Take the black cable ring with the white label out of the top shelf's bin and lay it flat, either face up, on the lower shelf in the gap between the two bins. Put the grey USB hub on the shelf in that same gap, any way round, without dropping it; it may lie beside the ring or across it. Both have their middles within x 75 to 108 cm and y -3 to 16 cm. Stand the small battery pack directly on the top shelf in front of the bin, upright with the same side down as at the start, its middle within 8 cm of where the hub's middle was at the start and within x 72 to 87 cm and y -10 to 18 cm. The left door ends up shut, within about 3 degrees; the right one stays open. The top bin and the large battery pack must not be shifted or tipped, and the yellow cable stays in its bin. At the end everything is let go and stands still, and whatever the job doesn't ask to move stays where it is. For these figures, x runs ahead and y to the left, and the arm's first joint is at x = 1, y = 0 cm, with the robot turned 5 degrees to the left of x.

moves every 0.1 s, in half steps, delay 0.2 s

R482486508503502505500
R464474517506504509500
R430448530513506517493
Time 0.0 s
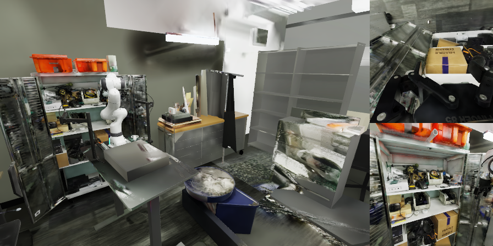C517 R282626787502598521414513451088e335533670

R403428541518508522493
R385414549519510527490
R378410556520512529500
R375410559520512531491
R374412561520512531495
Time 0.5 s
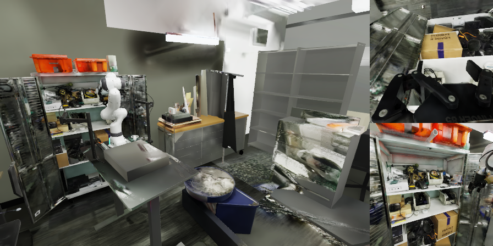C517 R267614794490594532411506455076e334533672

R375414559518512530492
R373412559518512530495
R373412561518512530492
R373410561518512530495
R372412563518512530492
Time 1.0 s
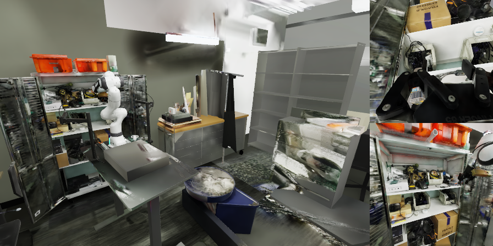C517 R245597803475585547408495461066e329531677

R374410563520514531495
R377412570520514531492
R380414575520516531500
R394426576517516528492
R405438574515518528495
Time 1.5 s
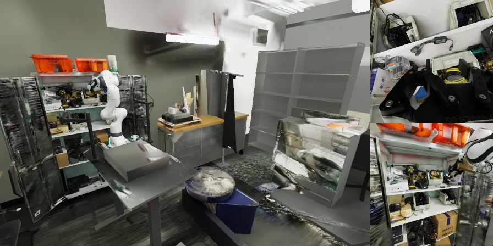C517 R221580812462571559408480465053e322530686

R413446571513518527500
R439462556508514520500
R440466559508514522500
R438464562507516526500
R433462563506518528500
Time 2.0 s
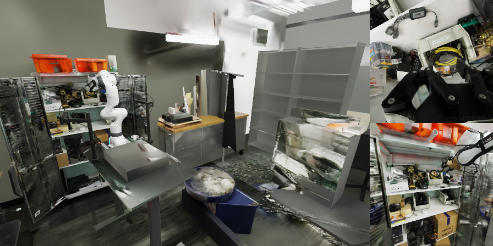C517 R207572821458561567409469472048e313530696

R426466570505520532492
R422468577505522536492
R434472572503518533494
R432476578503520535500
R430476581502522539500
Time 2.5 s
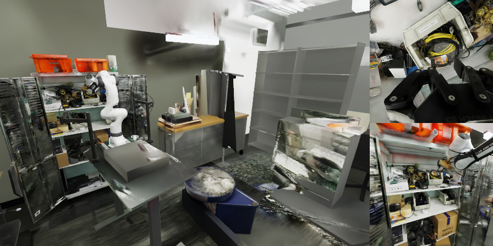C517 R195568831457551575413454481040e308532707

R441480567502520531500
R438484571499522533494
R438486571499524535494
R448484561500522529495
R453488559500520527500
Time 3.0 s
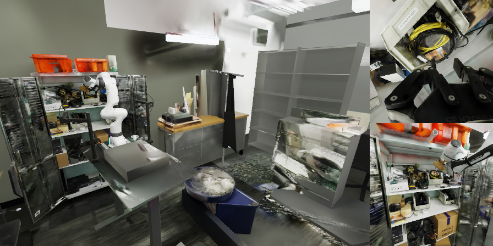C517 R186567841457542580423437492034e302537720

R457490556501518525500
R462488553501518525500
R465490548500516520500
R473490539501514516500
R476488534501512515500
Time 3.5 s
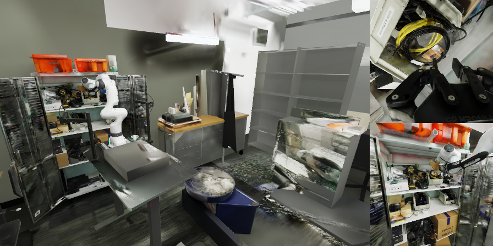C517 R179567849460537584432426500034e297542728

R481488531503510513500
R484488529504510511500
R484490527502510511500
R484492527502510511500
R487492524502508509500
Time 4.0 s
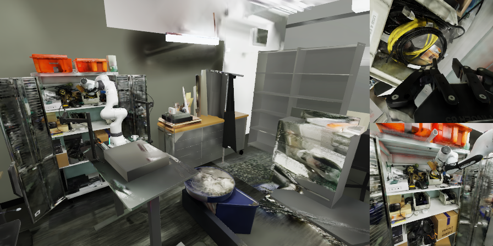C517 R176567853461535585438422504034e293545732

R490492518503508505500
R495492515503506503500
R497490512503506503500
R498490510503504503500
R500490510
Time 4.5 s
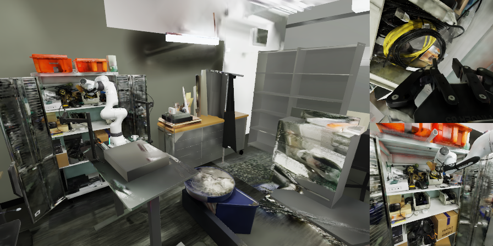C517 R174567854462534586440420505034e292547734

R498492508
R499496506
hold
hold
hold
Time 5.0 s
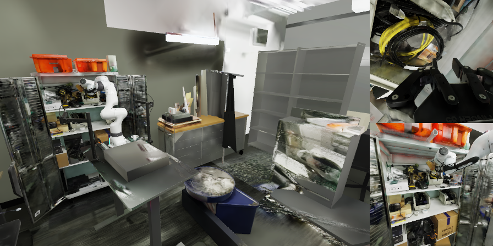C517 R174566856463533587441419505034e291548734

hold
hold
R491506514
R484512529
R474520548
R468524555
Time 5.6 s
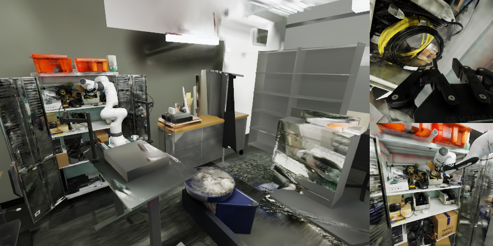C517 R173566857463532587442419506034e290550736

R469520549
R472516545
R475510540
R480506535
R484504529
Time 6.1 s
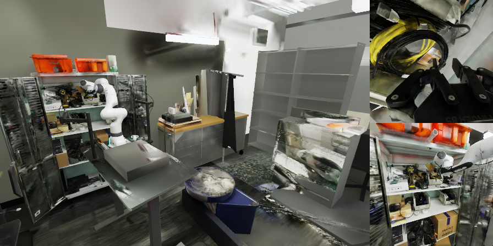C517 R169570865464532587442419506034e285557741

R486504526
R487504522
R488504520
R490504520
R490504516
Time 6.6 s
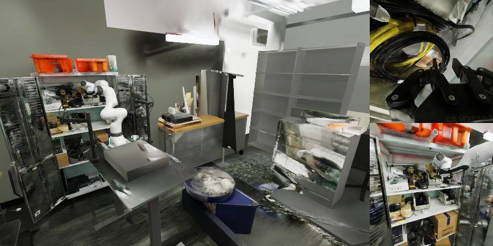C517 R167571869464531588442419505034e282562745

R493502513
R494502507
R497500503
hold
hold
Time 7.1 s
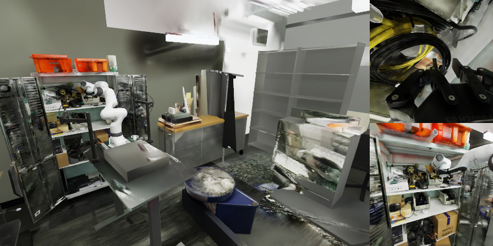C517 R166572871463531588442419505034e280565746

hold
R500500502497498497466
R500502500498500498466
R498502500498500498469
R498502500500500500479
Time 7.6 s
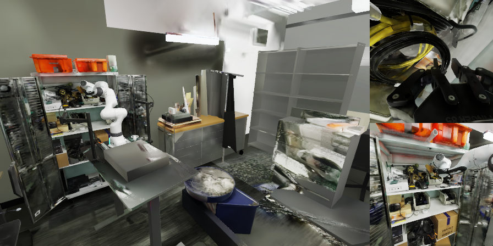C517 R166572871463532587441419505021e280566746

R500500500500500500486
R500500500500500500488
R500500500500500500488
R500500500500500500489
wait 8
R509482488
R517466477
R533464452
R550466429
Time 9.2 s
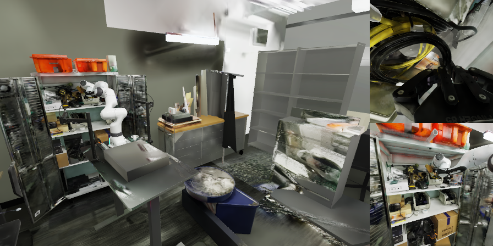C517 R166571871463533587441419505011e281564745

R561478415
R575490406
R586500402498500498490
R595508398
R587512416
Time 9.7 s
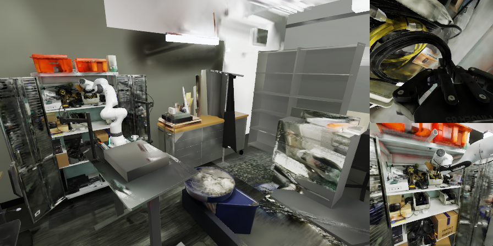C517 R169565860463533587441420505011e286554738

R590518415497498493490
R591522411496494489490
R592526403495492487490
R583522419496494491490
R585526418493490484490
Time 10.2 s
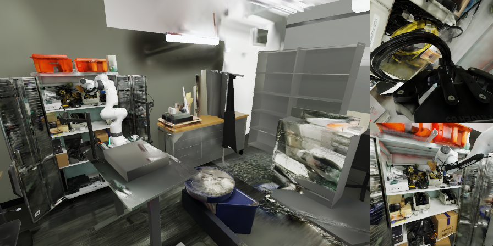C517 R178567847461535585437422504011e295542727

R588532414492486480490
R591538411491484476490
R596540406492482472490
R598540404490480469490
R593538409492482472490
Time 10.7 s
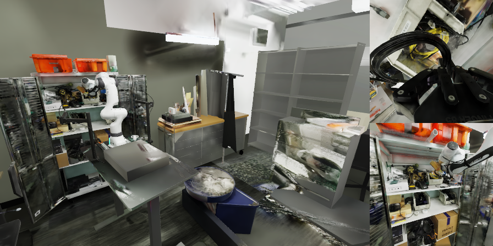C517 R186571834459544580428431501011e303535716

R594540412494482472490
R593544411494480472490
R588546414494482472490
R583554418493482474490
R578562421493484474490
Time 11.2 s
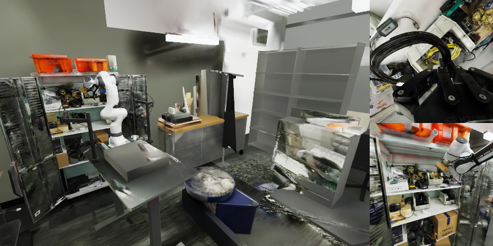C517 R197579821458557571416446494011e310531703

R577570425491484474490
R567554445494490480490
R559558453493492484490
R555568461493492484490
R553582460493492484490
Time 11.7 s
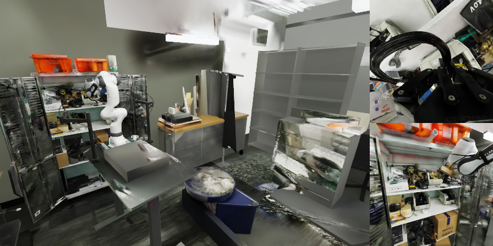C517 R204590811460566563410458486011e314530696

R548566467495494487490
R540568474494496491490
R533572480495496493490
R528584483495496493490
R523570489497498495490
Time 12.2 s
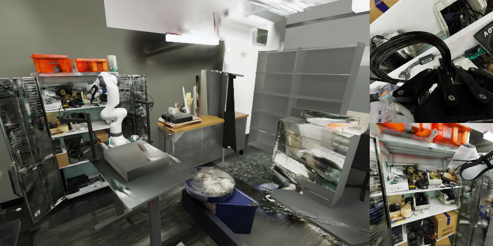C517 R208604806464573558407467483011e315530697

R520576494497498495490
R518580500497498495490
R518590500497498495490
R516572501
R515574499496500499490
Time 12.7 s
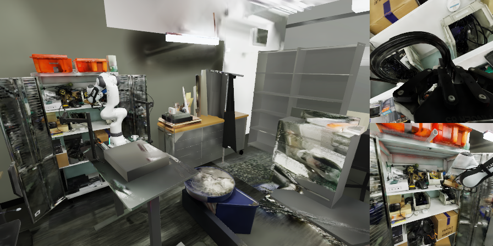C517 R209619804466577554406473480011e312530701

R515578497496500499490
R515588497497500497490
R513570497
R511574498496502499490
R508576502494500499490
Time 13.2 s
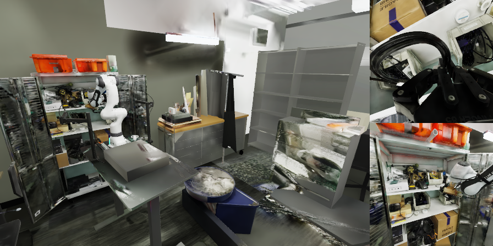C517 R210634804469580551405477478011e308532708

R505584505494500499490
R503566507
R496568518498500502490
R490572527498500502490
R487580534498500502490
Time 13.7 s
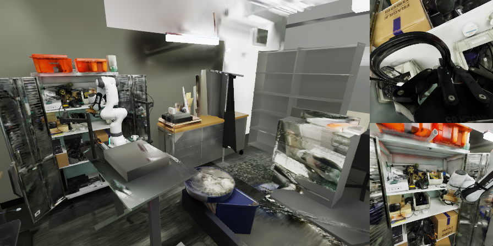C517 R210649803472583548405481477011e303535717

R488566528
R478564536
R470560545499502504490
R464562554
R470550543
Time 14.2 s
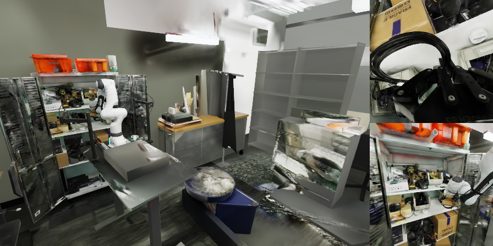C517 R207662809473584547404483476011e297542727

R467548550
R463544558
R457544568503502505490
R468536556503502505490
R465538560
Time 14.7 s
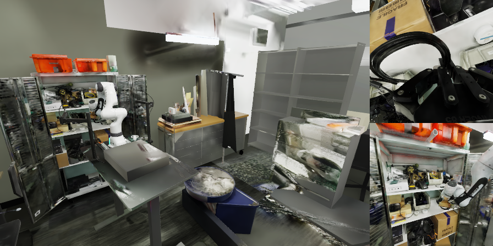C517 R201671819473584546404483476011e290550737

R464540564505500503490
R460542573505500503490
R469534561
R466536564
R463538568505500503490
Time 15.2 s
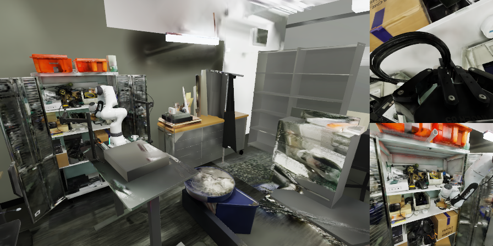C517 R193679829472583548405482476011e284561745

R460540573
R467534560
R472538555
R474536548
R477534542
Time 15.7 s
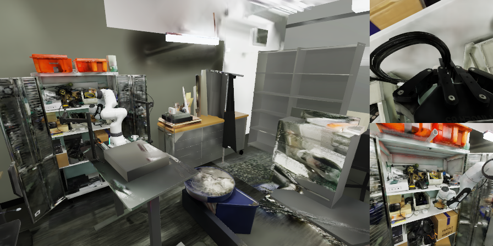C517 R187686839471582549405481475011e280572751

R480528537
R485522532502502500490
R490518527
R495516522
R498514518
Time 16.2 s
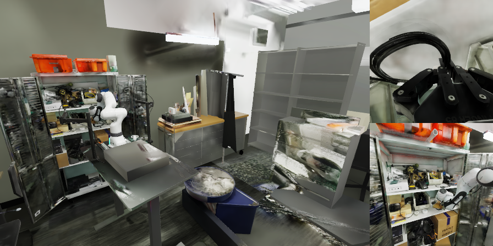C517 R183692845471582550405481475011e277581754

R499514516
R499512514
R497512512
R500506510
R502502509
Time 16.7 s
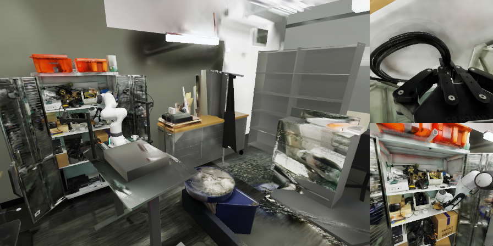C517 R182695847471581550405481475011e276586755

R503498507
R505496505
R505496503
R506496501
R504496501
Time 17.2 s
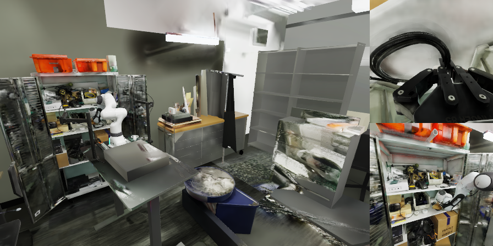C517 R181696848471581550405481475011e276587756

R504496499
R504496499
R504496499
R504496499
R504496499
R504496499
R504496499
R504498499
R504498499
R504500499
R505500497
R505500497
R503500497
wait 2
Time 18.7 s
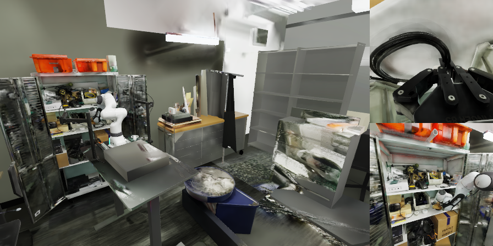C517 R182695848471581550405481476011e276587756

hold
hold
hold
hold
R500500500500500502519
R500500500500500502519
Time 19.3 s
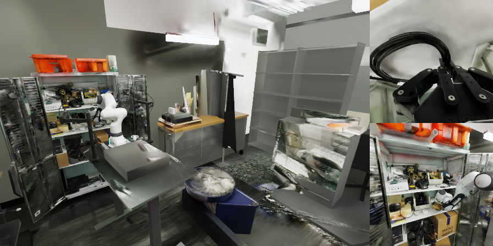C517 R182695848471582550405482476011e276586756

R500500500500500502519
R498502500500500502510
hold
hold
hold
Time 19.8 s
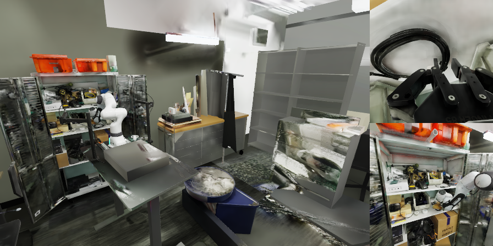C517 R182695848471581550405482476030e276586756

hold
hold
hold
hold
hold
R506482491
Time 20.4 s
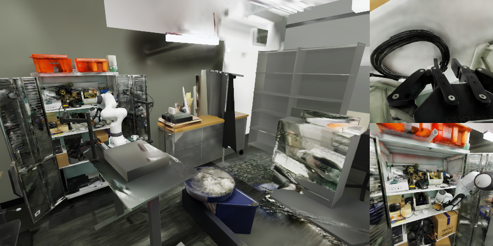C517 R182695848471581550405481476030e276586755

R512462480
R532438458501500496500
R550420437504498493500
R565418426505498487500
R575426418505496485500
R578434414504496482500
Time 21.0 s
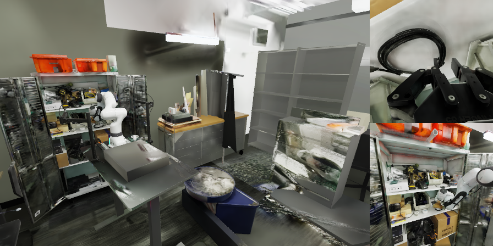C517 R185688843470581550405481475030e278577752

R561452433503496486500
R561454435503496486506
R561454435505496487506
R564450430505496485505
R551456443504498489500
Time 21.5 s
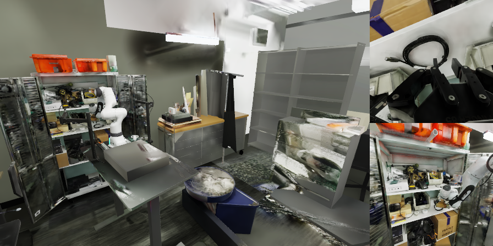C517 R196679831475583550405487472036e282561743

R557436436507502487500
R566416428507508485500
R569388425509520486507
R567364424509528488507
R555352434508540491510
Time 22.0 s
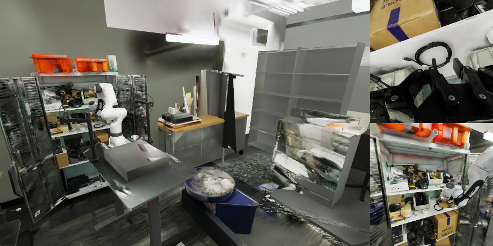C517 R205669820480583552404493475038e289549733

R543350442507546495500
R530360455507550497508
R519368467506550499500
R511376476506550501506
R503380484507550504500
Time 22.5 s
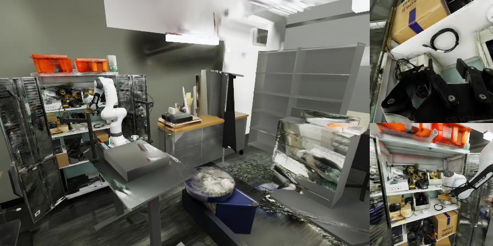C517 R212644812497582558400494503052e298537717

R496380491507552506506
R491380492505552505500
R485388501505552505506
R478396508505552505500
R471414520503552507500
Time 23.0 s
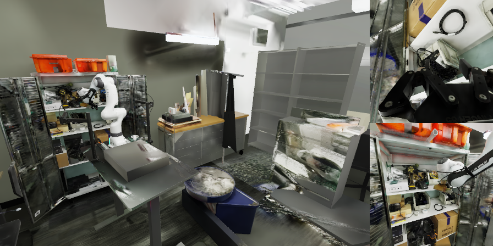C517 R215623809513580559407490535059e300534710

R460432532502552509500
R451454549500552508500
R442470559498550508500
R447486548499536506500
R447496548497532505500
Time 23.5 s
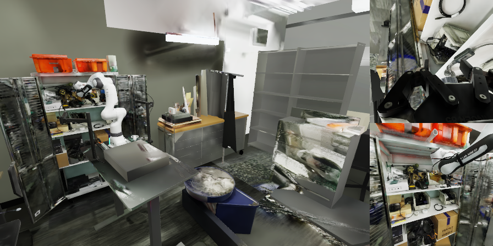C517 R213608813527580554424483563061e295537713

R452500543497528503500
R456498542497528503500
R458498536499524504500
R461498529499518504500
R465498521498516502500
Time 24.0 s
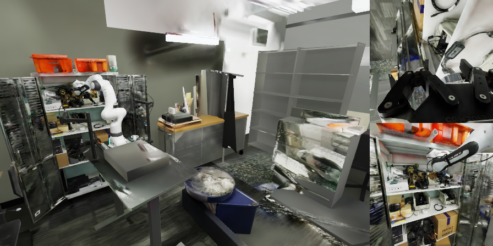C517 R208608821533581549437480575061e285544721

R470498518498514502500
R472498517498514502500
R472500517498512502500
R472500517498512502500
R475500513498510502500
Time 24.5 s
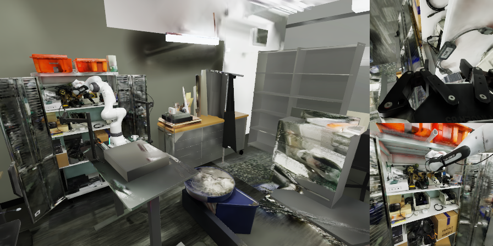C517 R206608825535582546443479580061e280549725

R478500508498508500500
R481500502
R484500499
R484500497
R487500495
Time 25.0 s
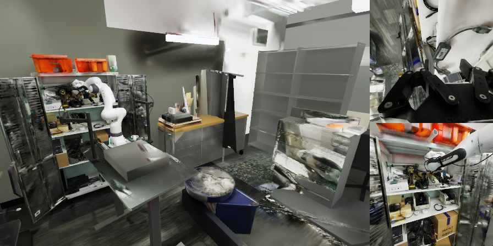C517 R204608827535582545446479582061e277552728

R488498497
R490496500
R495494503
R499494504
R502496502
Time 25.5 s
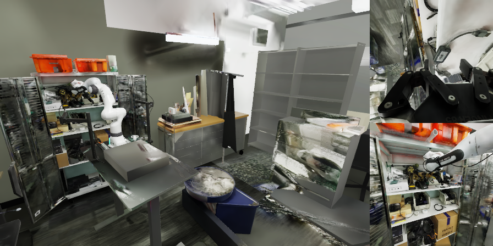C517 R202609826537582544447480582061e275554728

hold
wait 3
R507520506
R514534513
R514536513
R513540517
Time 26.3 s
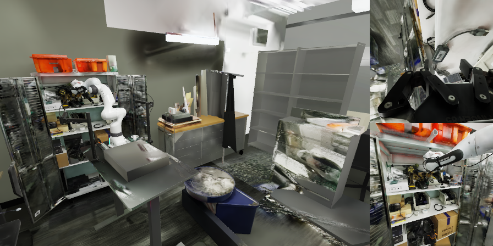C517 R203609827537582543448480583061e275554729

R512538519
R510534519
R511530517
R508522512
R506520509
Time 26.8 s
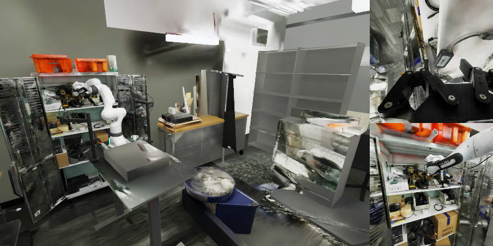C517 R205615829538582543447481583061e275555730

R506518509
R506520509
R508522512
R508520510
R505516507
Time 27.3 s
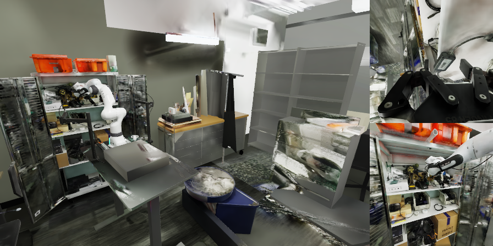C517 R206618831538582543447481583061e275555730

R503512505
R501508504
R501506504503500505500
R501506504503500505500
R501506504
R502504502503500505460
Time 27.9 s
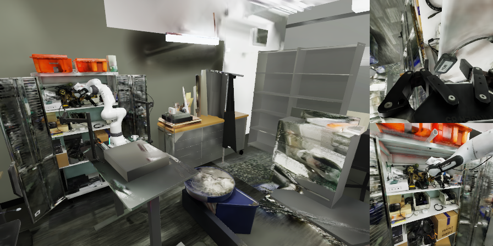C517 R207619831538582543447481583061e276555731

R504500499502498502460
R505496497502498500460
R506494493500500500460
R506498493500500500462
R503502495500500498470
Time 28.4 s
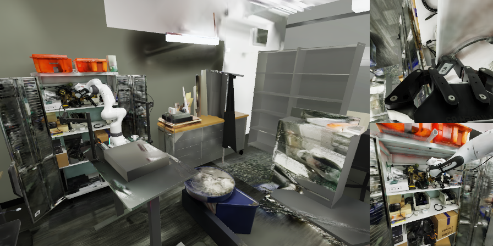C517 R207620832536582544447479582030e276554731

R503502497500500500470
R500502498500500500470
hold
hold
hold
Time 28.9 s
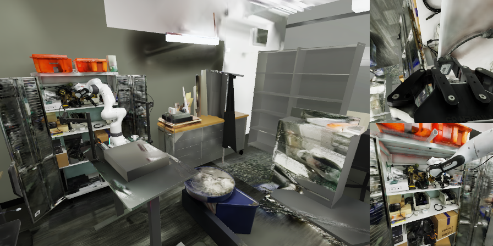C517 R207620831536582544447479582030e277553730

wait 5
R504480491
R510460480
R525452458498492498490
R544446438498486498490
R551448433498484498490
R561458427498478498490
R569468427498474498490
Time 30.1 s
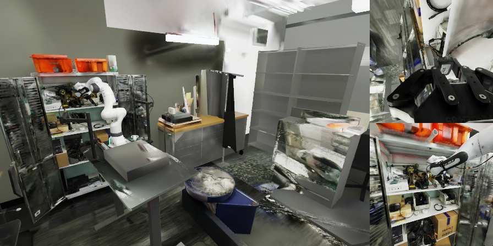C517 R210616825535582545445480581030e282548725

R576476422498470498490
R564480440498476498490
R566484438498474498490
R564488438500470498490
R568492433500466498490
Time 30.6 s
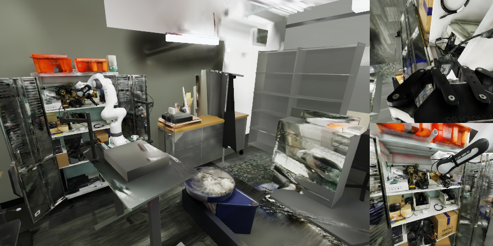C517 R219614812530583547435481574030e296537714

R556488447500472498490
R550508456500470498490
R540528464500466498490
R535544471500464498490
R526558485500466498490
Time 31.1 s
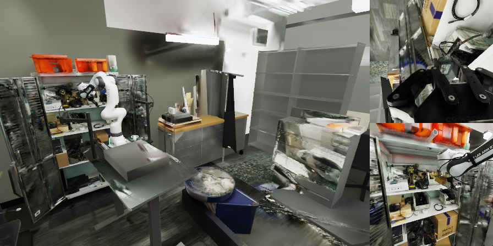C517 R228618801522583551423483561030e307531704

R515564499502468500490
R506566511502470500490
R500544518502476500490
R495546525502478500490
R485552532502476500490
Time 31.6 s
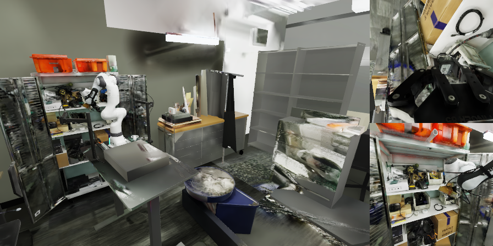C517 R231634797513583554413483547030e311530701

R480566537502474500490
R482554537502480500490
R478556546502480500490
R470556555502480500490
R464564564503478503490
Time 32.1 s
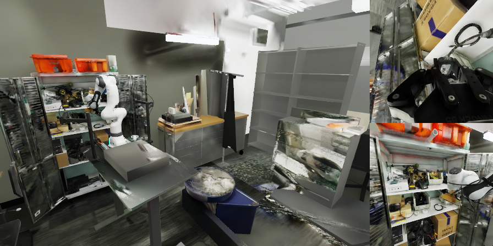C517 R230647798505583555407484533030e308532706

R469548559503484503490
R462546574503484503490
R451540586506484501490
R444544600506482501490
R450534592506486501490
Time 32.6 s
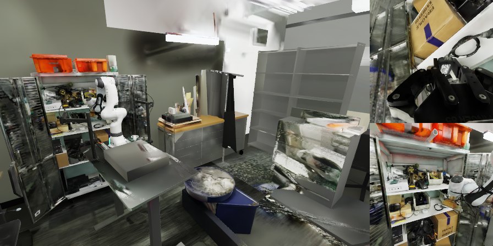C517 R227659802498584554404484521030e302535715

R446534599506486501490
R443530606508486502490
R437530615508484502490
R447522603508486502490
R446522609508484500490
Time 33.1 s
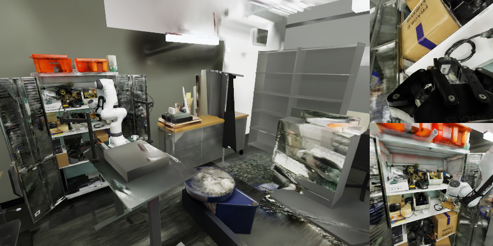C517 R221668812492584554402482513030e295541725

R443524613509482498490
R439524622509480498490
R448520608509484498490
R446524609508484500490
R444526611508484500490
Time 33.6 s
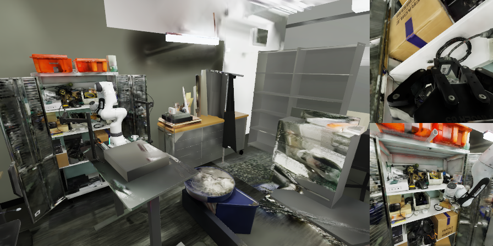C517 R214674824487583554402482504030e289549734

R438528618508482500490
R447522603509484498490
R445526603508484500490
R443530604506484499490
R443532604506484499490
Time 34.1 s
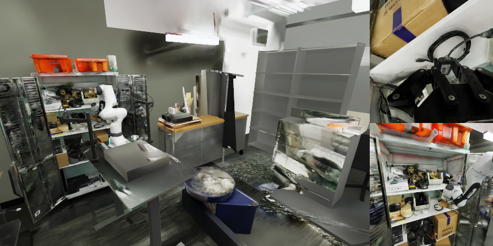C517 R207680836483583554402482496030e285559743

R451526594506486499490
R460530581508490500490
R467532571508492500490
R471530561506492499490
R473526558506492499490
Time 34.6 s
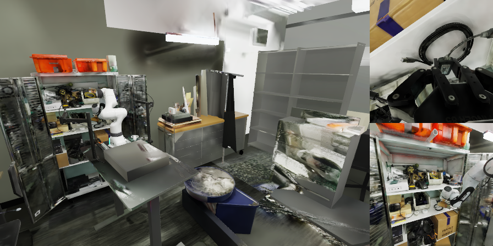C517 R202686845479582553402481490030e283569751

R479516553506494499490
R481512549506496499490
R485510544507496497490
R485510542507496497490
R487512540507496497490
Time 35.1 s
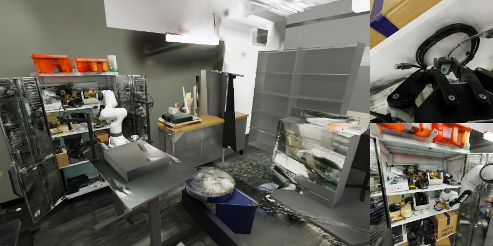C517 R200691848478582552402481489030e281575754

R488512538507496497490
R488508538509496498490
R490502539509496498490
R490496537509496498490
R490492537509496498490
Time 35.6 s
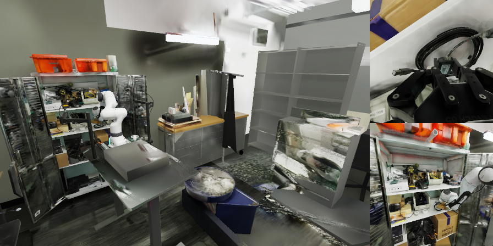C517 R199695849478583552403481489030e280578755

R490490537509496498490
R491490535509496498490
R491492531507498497490
R491494521505498497490
R491498512
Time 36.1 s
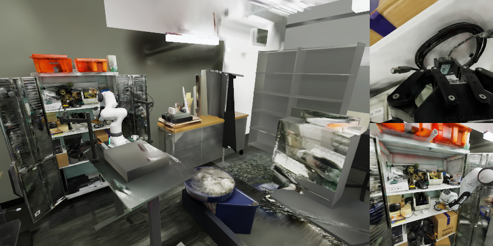C517 R199694852478582553403481487030e280579755

R497500505
hold
hold
R504500499
R504500499
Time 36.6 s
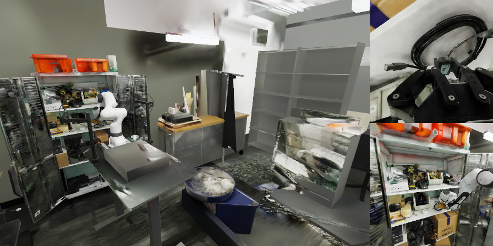C517 R197694854477581554403482486030e279581755

R504500499
R504500499
R504500499
R504500499
hold
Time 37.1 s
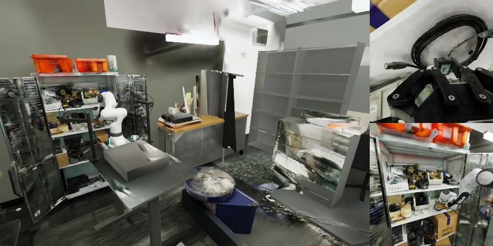C517 R198694854478581554402482487030e279581755

R504498499
R504498499
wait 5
R502498498500500500517
R502498498500500500517
R502498498500500500517
R500498498500500502510
R497498495
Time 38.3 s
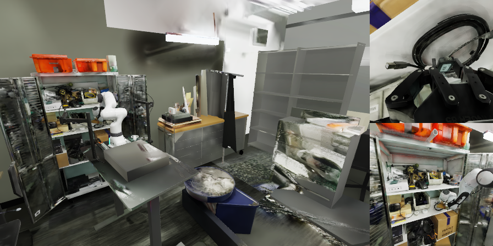C517 R198694854479581554402483487041e279581755

R497498495
R497498495
R497498495
R497498495
R497498495
R497500497
hold
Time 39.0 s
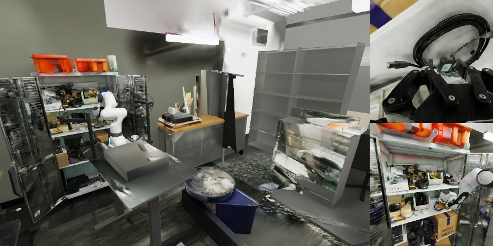C517 R198694854478581554402483487046e279580755

R504480489
R509460477
R526436454503502497500
R542420437503504495500
R563414415504506489506
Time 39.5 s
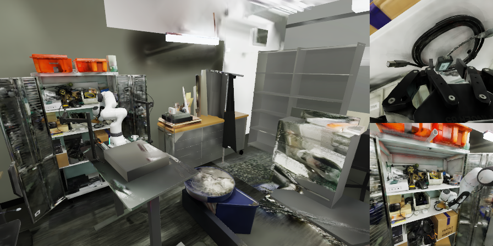C517 R198690852477581554403482486046e280575752

R579412398503510484506
R593410391504512480508
R601408389507514479500
R602398397509518479506
R602388407510520480500
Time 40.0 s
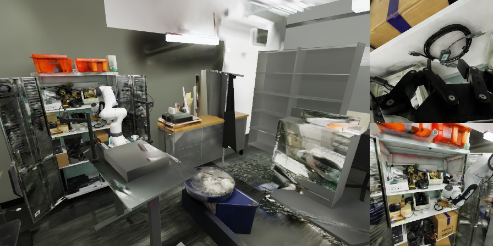C517 R209676836485581556401489489056e285557740

R595374428512524482505
R589362445514526484500
R580354470513530488500
R570350486512532490500
R559350500512530492500
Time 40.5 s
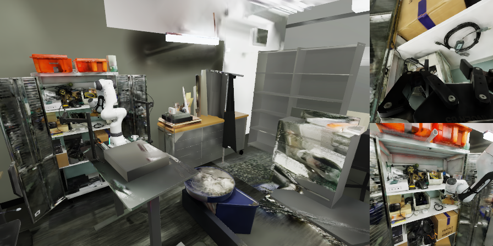C517 R225654824501578563400499503061e295540722

R552352507512530492500
R547354512512530492505
R544354515511530494505
R536350522513530495506
R531348529513530495500
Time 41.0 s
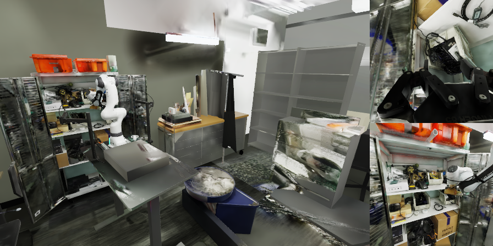C517 R237627825517572568403500524067e306533710

R520356551511528494500
R507366571511528494500
R489400590508524493500
R472432600506520493500
R461460608504516493500
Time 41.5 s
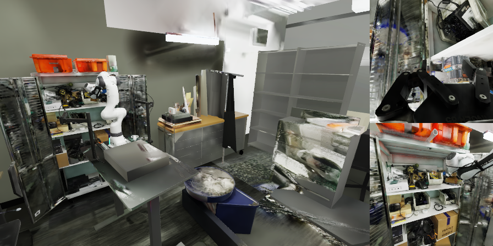C517 R245600832531564571409498541069e308532708

R460486590501512494500
R461494588499510494500
R462494582499508494500
R464490580499508494500
R466490574499506496500
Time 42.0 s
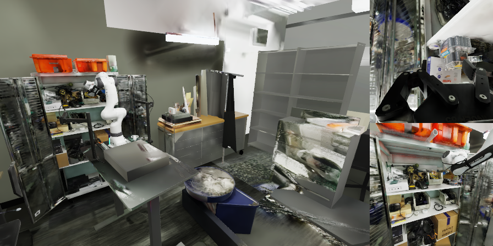C517 R241594845537561570412498548069e300535715

R468494565499506496500
R473498551
R474498544
R475498540
R478498538
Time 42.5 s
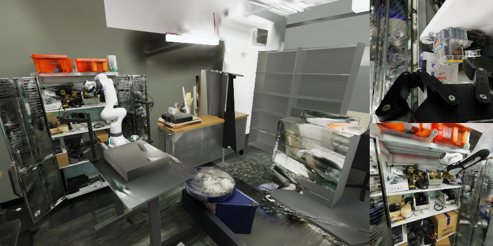C517 R239593853540559570414498550069e295539721

R478500536
R480500537497504497500
R480502535
R479502530
R480504524
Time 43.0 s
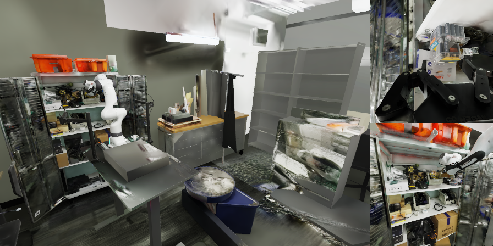C517 R238592857541558570414498551069e292541724

R484504519
R485504515
R486504516
R487504514
R486502516
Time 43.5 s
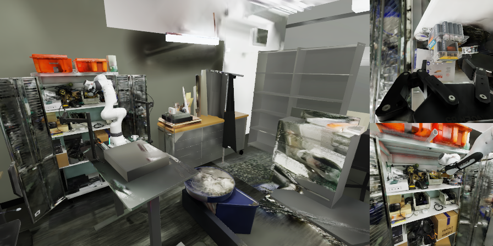C517 R237592858541559570414499552069e291543726

R489496514
R492490509
R495490503
R498492500
R500496498
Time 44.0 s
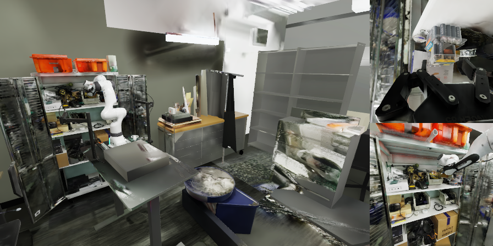C517 R235593860542559569415501552069e289545728

hold
R503502497
R503502497
R503502497
R503502497
R503502497
R503502497
R501502496
R501502496
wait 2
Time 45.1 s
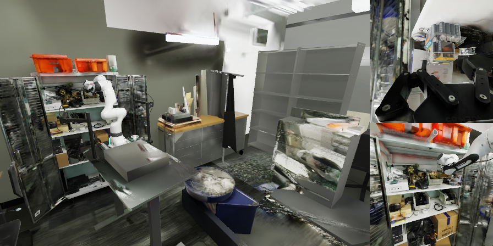C517 R235593860542559569415500552069e288545728

hold
R500496498
R502496498
R511512515
R516526530
R516528532
R512530539
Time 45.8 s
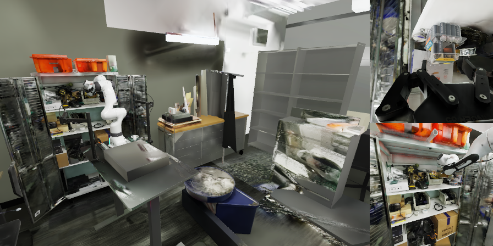C517 R237594861543559568415501553069e289545728

R507530542
R503530544
R501528541
R499522535
R501522535
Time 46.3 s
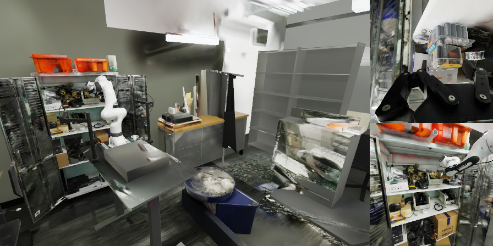C517 R240598865542560568415501552069e289546730

R499516535
R498512536
R498510536
R498510538
R494508536
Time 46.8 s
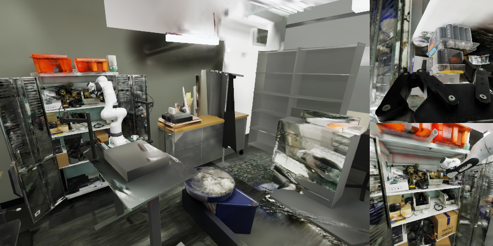C517 R242601867542560567415501553069e289547732

R493506531
R490504529
R488502526
R486500526
R486500526
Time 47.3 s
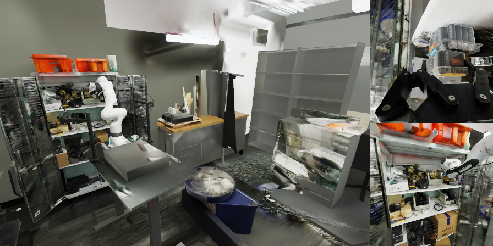C517 R243602868543561567415501553069e289548733

R489500522
R491500514502498498460
R494498507502498498460
R496496501500498498460
R498494498500500498460
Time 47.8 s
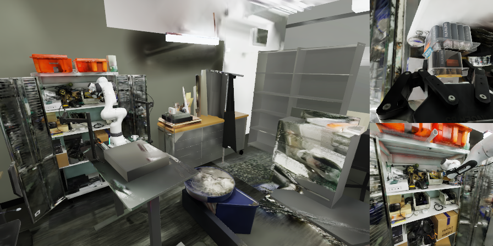C517 R242602872542560568415500552056e288549734

R499496496500500498460
R501496496500500498460
R503496497500500498460
R504496499
R504496499
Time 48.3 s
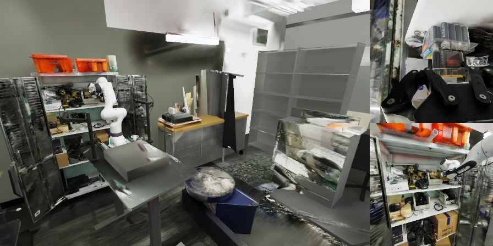C517 R241602872541559569414500552049e287550734

R504496499
R504496499
R505496497
R503498497
R503498497
R503498497
R503498497
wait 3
R496480491
R491464484500498500490
R469464465500492500490
R448472448500486502490
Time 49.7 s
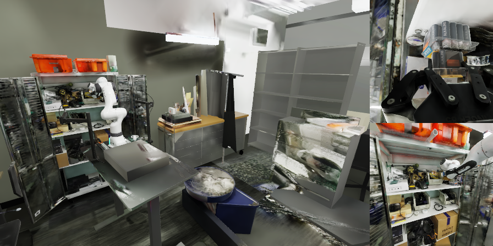C517 R241601871542559569414501552049e287549733

R453486451498486502490
R449500444498484500490
R445508441498482500490
R452510449498484500490
R444518447498484502490
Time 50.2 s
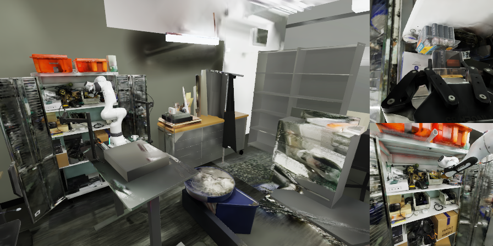C517 R231596863537558572411501545049e287546729

R438524446500484502490
R448524456499486504490
R444534457501486504490
R439540458501488506490
R450536467501490506490
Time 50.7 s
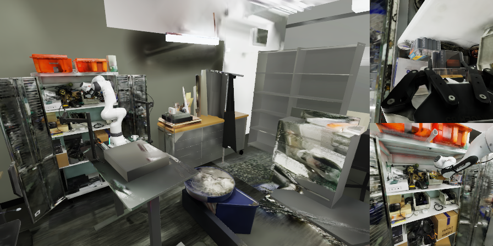C517 R220599854532559574407503537049e286545726

R449538469501490506490
R452540474501492506490
R454542478503492507490
R464536486503494507490
R471538492501496506490
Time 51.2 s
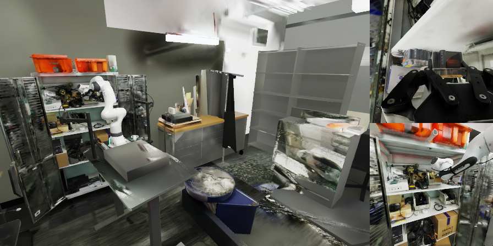C517 R212604848527559576405503532049e285545725

R478540497501498506490
R482540500501498506490
R482538500501498506490
R483532503501498506490
R485528503501498506490
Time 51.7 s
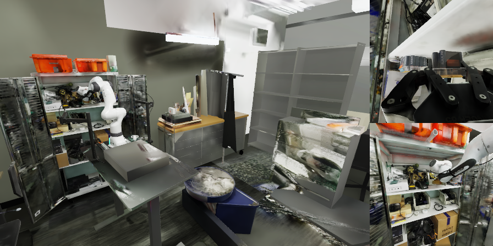C517 R209609846526559576405503530049e284546725

R487528503501498506490
R487532501501498506490
R489534502501498506490
R489528504500500508490
R489522504500500508490
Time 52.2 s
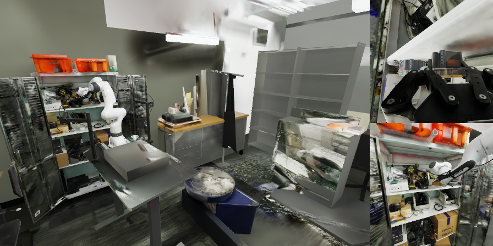C517 R209612846526559577405504530049e283547725

R489516504503500507490
R491514504501498506490
R489516504501498506490
R489516504501498506490
R493514505
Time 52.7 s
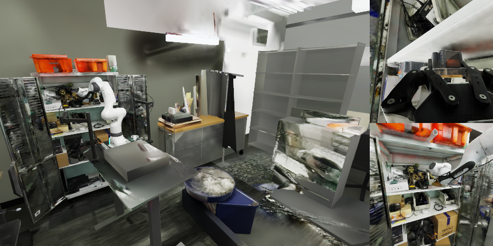C517 R208613846526559577405503530049e283547725

R497510505
R501504504
R503500505
R503498503
hold
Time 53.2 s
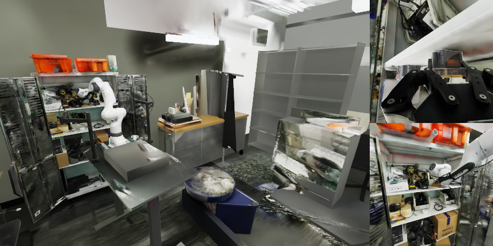C517 R207615846524559577404501529049e282547726

hold
hold
hold
R498498498500500500523
R498498498500500500523
R498498498500500500523
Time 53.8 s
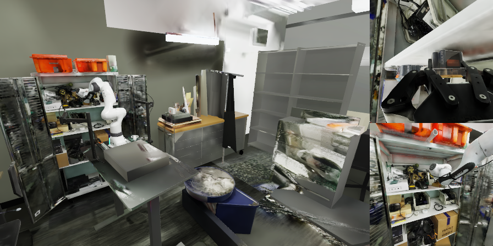C517 R207615847524559577404500529049e283547726

R498500498500500500516
R499502496500500500506
hold
hold
hold
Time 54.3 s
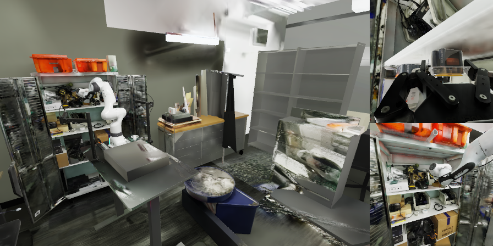C517 R207615847524559577404500529072e283547726

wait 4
R496486479
R490470459
R488456434500496500500
R491450416498494500500
R498452414498492500500
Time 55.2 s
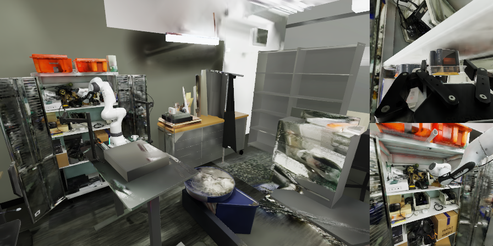C517 R205613843522559578404500528071e284546724

R509458410498486498493
R516466405498480498493
R519470402498472498495
R520480425498476498500
R523480423498474498495
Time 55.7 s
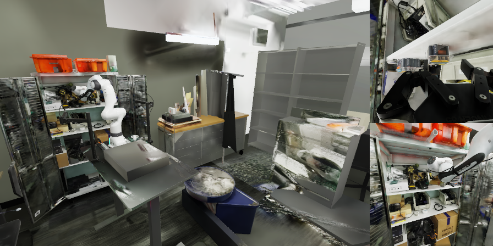C517 R202605828514559580402499518064e291539716

R519480420499470496495
R515476409499464496494
R515480428499472496500
R514474425499472496494
R508470422501468496494
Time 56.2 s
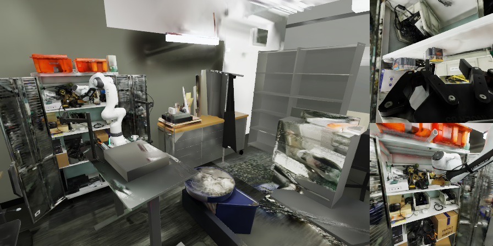C517 R203602813500559581400498501059e302533706

R502466413501464496494
R506472432501472496500
R502466431503472497493
R493460429502470498493
R486456421502466498494
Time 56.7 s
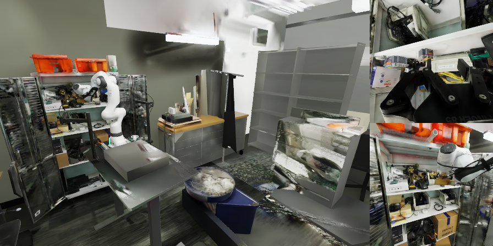C517 R202597800486558580401499484052e313530698

R489462438502472498500
R477448424504468499494
R462434410506462501494
R442418396508456502488
R436410390509454504493
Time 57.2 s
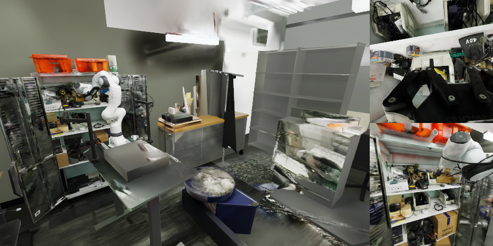C517 R197590786470556577407498464040e321529692

R429406391509454504489
R426408394507456504494
R423408400507456504490
R417404402509456506494
R409400407509458508491
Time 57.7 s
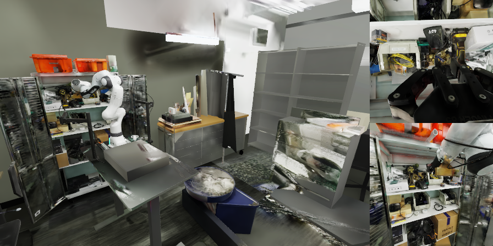C517 R183574764446550568421498439025e327530688

R403398410508460510495
R396398412508460512493
R389400415508462512500
R380404419505462513493
R374406422505464515500
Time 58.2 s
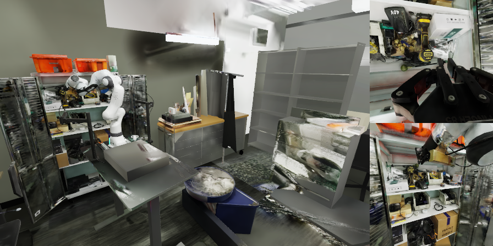C517 R168557744426541553440496420013e326530689

R369406425504464517495
R364406426504466519500
R360404427503466523500
R358404429503468525500
R355402430503470525500
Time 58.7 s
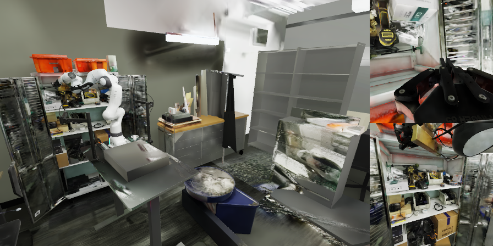C517 R150542726412531536460492409006e316530693

R353402432502470527500
R386426457502478521495
R386424459502478521495
R381418452501478523500
R379416454503478523500
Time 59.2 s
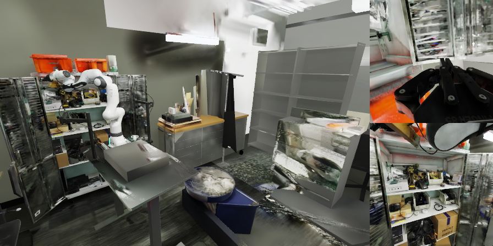C517 R131529712404519520478488403001e300532698

R378424460501478523500
R380436470502480521500
R377450490502484519498
R378460509501486516498
R393466522501490515498
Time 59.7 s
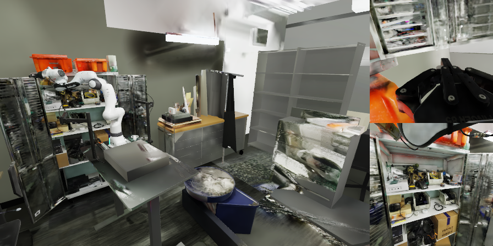C517 R114519701401509507492487401001e283539702

R401476540499494512498
R414482549498498510498
R426486552498500508498
R435490547499502506498
R452490543
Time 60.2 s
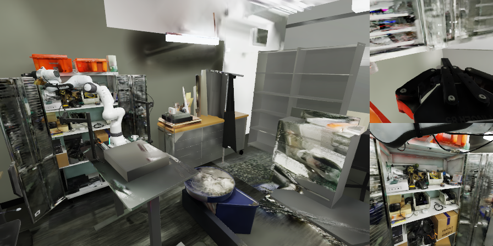C517 R100517701400504500499487401001e267551706

R459492540
R464494535
R465496531
R466500527
R466502527500500502498
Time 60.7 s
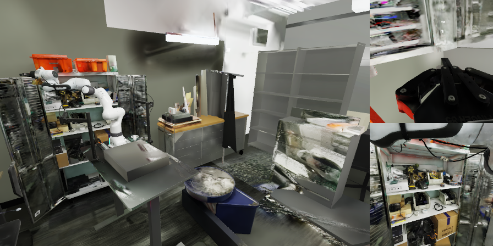C517 R094516704400502500499487401001e260558708

R466504527
R469504528
R476506528
R482506525
R487504524
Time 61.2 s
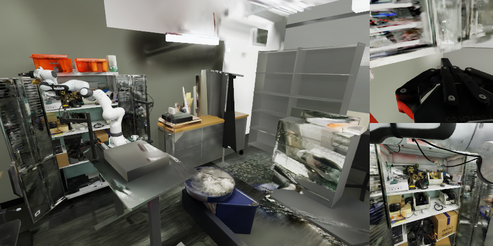C517 R091515705400501499501487401001e255565706

R489504522
R490504520
R492500519
R497496516
R500492510
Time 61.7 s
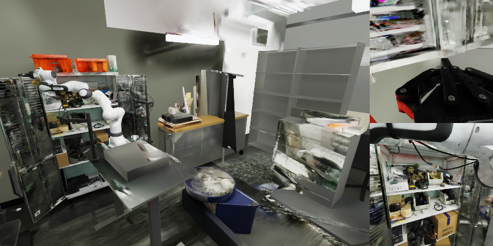C517 R089517706400502500500486401001e253568706

R501492506
R502494500
hold
hold
hold
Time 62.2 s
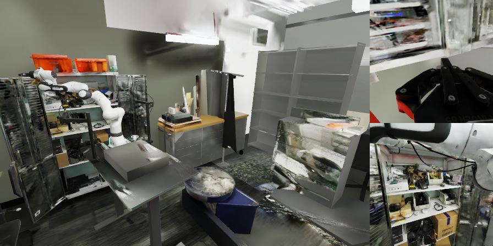C517 R089516708400501501499486401001e251570705

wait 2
R500518500
R500534500501500496498
R500558502500500492498
R503574505499500487498
R507584508499502484498
R504608509499502475498
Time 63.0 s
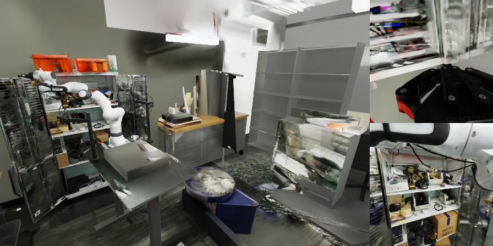C517 R088519707400501499500487401001e252569705

R504608509499504475498
R504608509499504475498
R504606509500504473498
R507606508500504473498
R513606507498504471498
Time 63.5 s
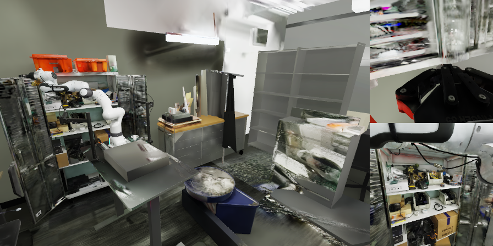C517 R090519706400503499500487401001e256564707

R517606506498504469498
R525606505499504467498
R532608505497506465498
R538606504497506465498
R542606505495506464498
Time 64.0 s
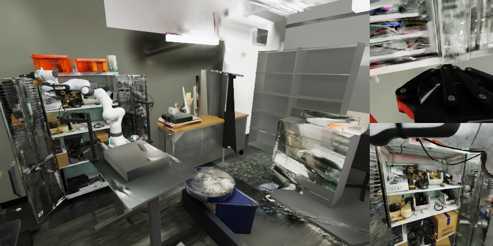C517 R093519705400507500500488401001e260558708

R546606506496506462498
R547606508496506462498
R549606510498506463498
R549606510499506465498
R550606513501506465498
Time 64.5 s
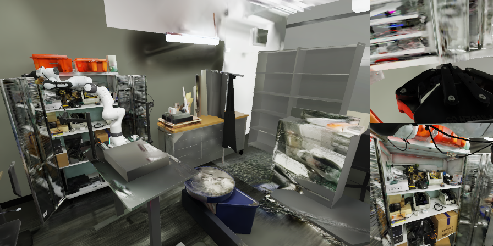C517 R100519705401515500498486401001e268551709

R550606515502506464498
R552606517502506464498
R551606519504508464498
R553606521504508464498
R552606523504508464498
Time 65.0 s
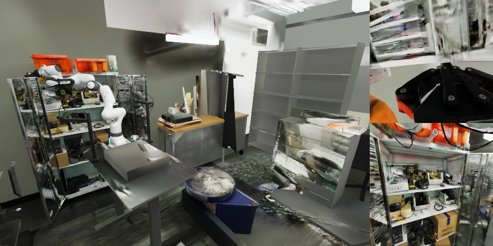C517 R107519706403522501496485401001e276545709

R552606525501508465498
R553606528501508465498
R549594529502508470498
R545582528504506472498
R539560527503506478498
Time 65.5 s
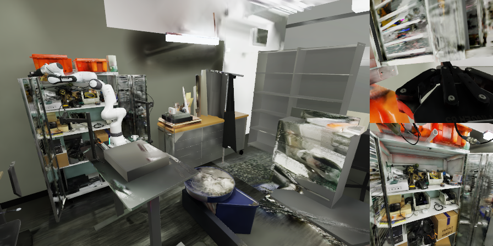C517 R113519708405530502493485401001e282541708

R535538526503506484498
R528508522504506493498
R523476519504506499498
R511468498509504494498
R498464479515502485498
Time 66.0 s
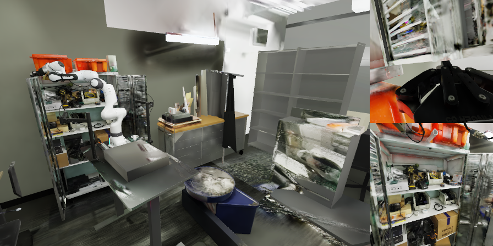C517 R117519710406533503492486401001e285539707

R486486460522500474498
R469508453523498468498
R478538469513504468498
R491558486506508471498
R518550510502516474498
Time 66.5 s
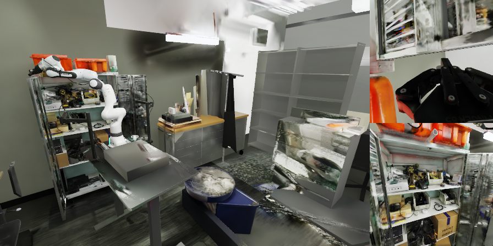C517 R118518700413549506492498400001e281540704

R544530526499524477498
R568518535497530477498
R584518538497534477498
R596518547499538475498
R605518553499540477498
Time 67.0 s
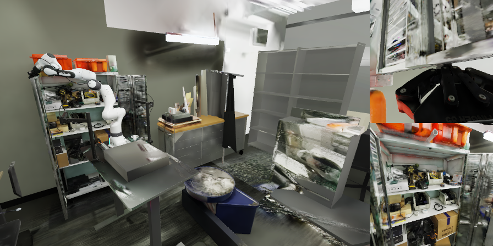C517 R123524699422562511485498401001e279541702

R584516549499532484498
R584516557499534485498
R586516565497536487498
R576516563498534489498
R583514573498536491498
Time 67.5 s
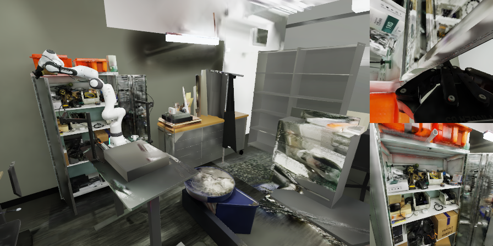C517 R136525704432571520471499404001e286537699

R589514580500540492498
R583514579499538494498
R586514588501540496498
R584512596502542498498
R580512595504540501498
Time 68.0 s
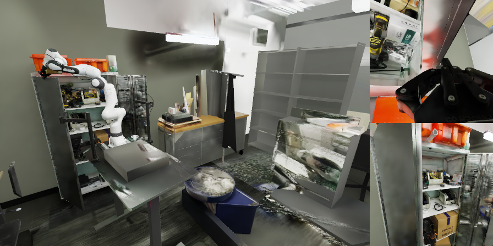C517 R148525713440574528456499410001e293534697

R576516606505542503498
R572518612507542506498
R565518608509540508498
R553522614512538513498
R545526616515536515498
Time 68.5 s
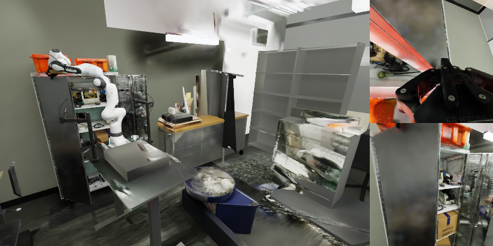C517 R157527727446574540441500420001e300532695

R538526610515534515498
R532538609517530516498
R526546608519526516498
R524546599519524516498
R520554596521520517498
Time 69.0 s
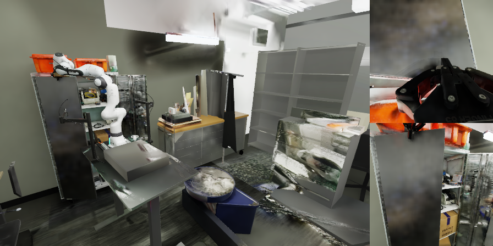C517 R160531743447568551430499429001e305531693

R517558594521516517498
R515554581519514516498
R513558581517512516498
R509560582517510516498
R509544561514508513498
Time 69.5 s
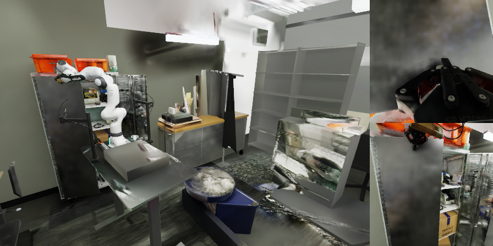C517 R159541757446559561425501433001e307530693

R506544560512506513498
R500538555512504513498
R496532548510504512498
R492530545506502509498
R491526541504502509498
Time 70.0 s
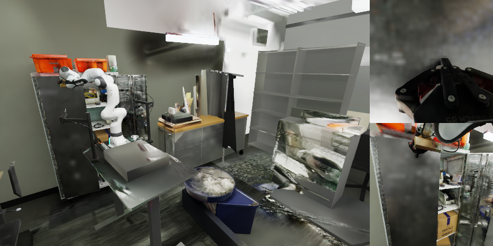C517 R158549766445551566424502435001e307530695

R492520539504502509498
R494518538505502507498
R494514536503502507498
R493512531503502507498
R493508531503502507498
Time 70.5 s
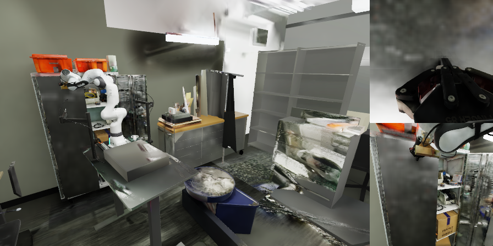C517 R157553771445550567423502436001e305531697

R491504531502500509498
R489502530502500509498
R492500527501500506498
R495500523501502506498
R496498520501502506498
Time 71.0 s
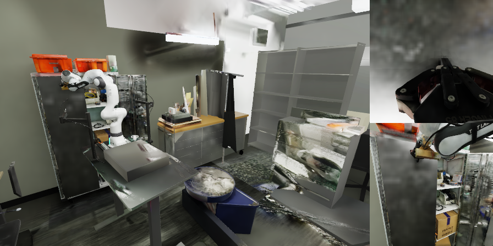C517 R156554774445549567423502436001e304531699

R497498516503500507498
R499498516503500507498
R499498516503502507498
R499500514
R500502510
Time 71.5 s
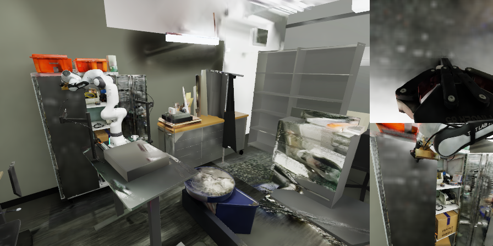C517 R155554775444548567423501436001e303531700

R499502504
hold
hold
R514502483500498498515
R527504467498498498515
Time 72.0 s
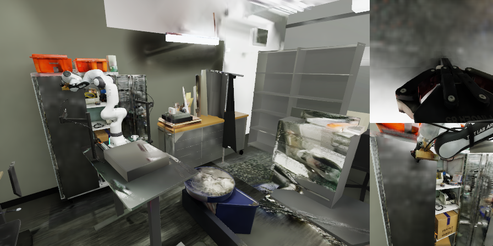C517 R155554776444547568423500437001e303531700

R549508445498500498540
R569510427497500495533
R576510422497502495530
R578510423497502495540
R574512430497502495540
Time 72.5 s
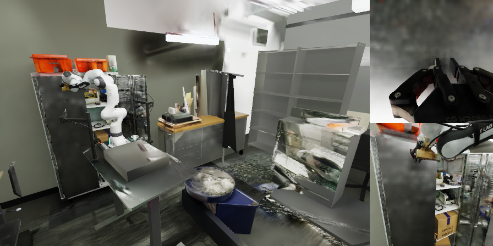C517 R158555770443547567424499435032e307531696

R568514441497502495534
R559512451497502495524
R552512460497502495515
R543510470497502495505
R538510473497502495512
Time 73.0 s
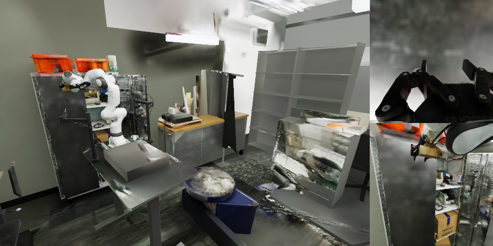C517 R166555760443548567424500436075e314530687

R536508475497502495513
R536508475497500495510
R536508475
R536508475
R533506478
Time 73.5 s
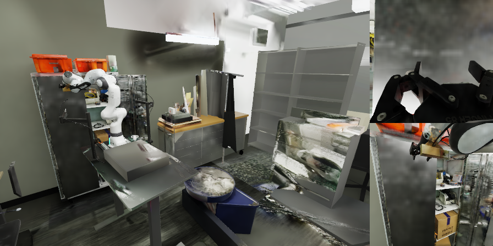C517 R169556757444548567423500436088e317530684

R528504482
R525504487
R523504489
R522506490
R521506490
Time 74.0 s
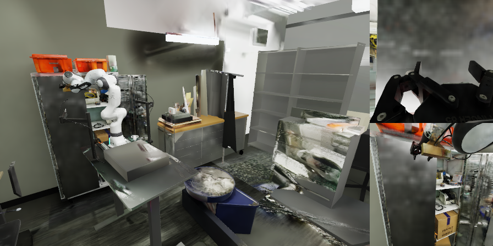C517 R170556756444548567423500436088e319530682

R519504490
R514502493
R511502496
R506502499
hold
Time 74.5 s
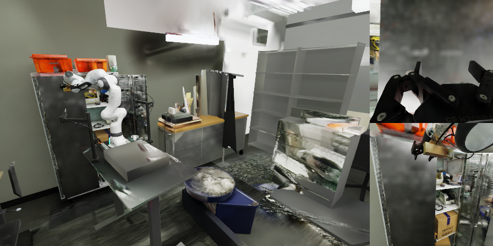C517 R173557754444550566424500435088e321530681

hold
R496500501
R496500501
R496500501
R496500501
R496500501
R496500501
R496500501
R496500501
R496500501
R496498501
R496498501
R496498501
R496498501
R496498501
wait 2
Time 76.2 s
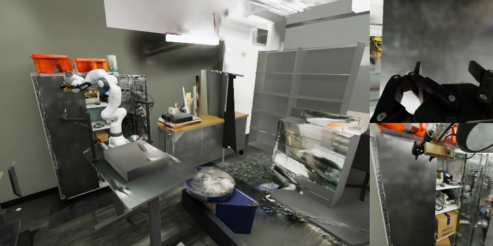C517 R173557755445550566423501436088e321530681

hold
hold
hold
hold
hold
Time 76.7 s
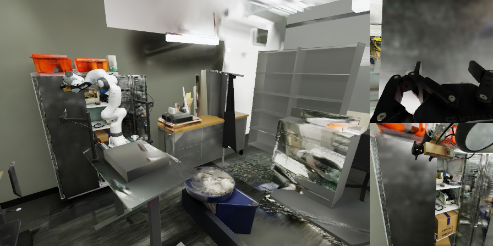C517 R173557755445550566423500436088e321530681

hold
hold
hold
hold
hold
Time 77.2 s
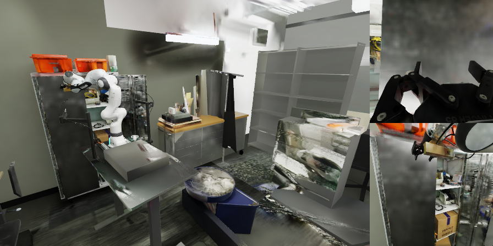C517 R173557755445550566423500436088e321530681

hold
hold
hold
hold
hold
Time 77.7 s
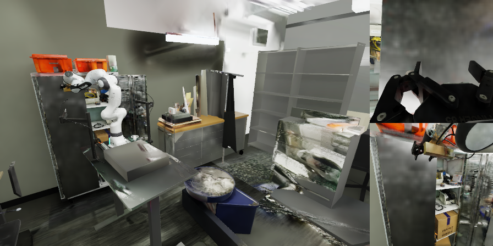C517 R173557755445550566423500436088e321530681

done
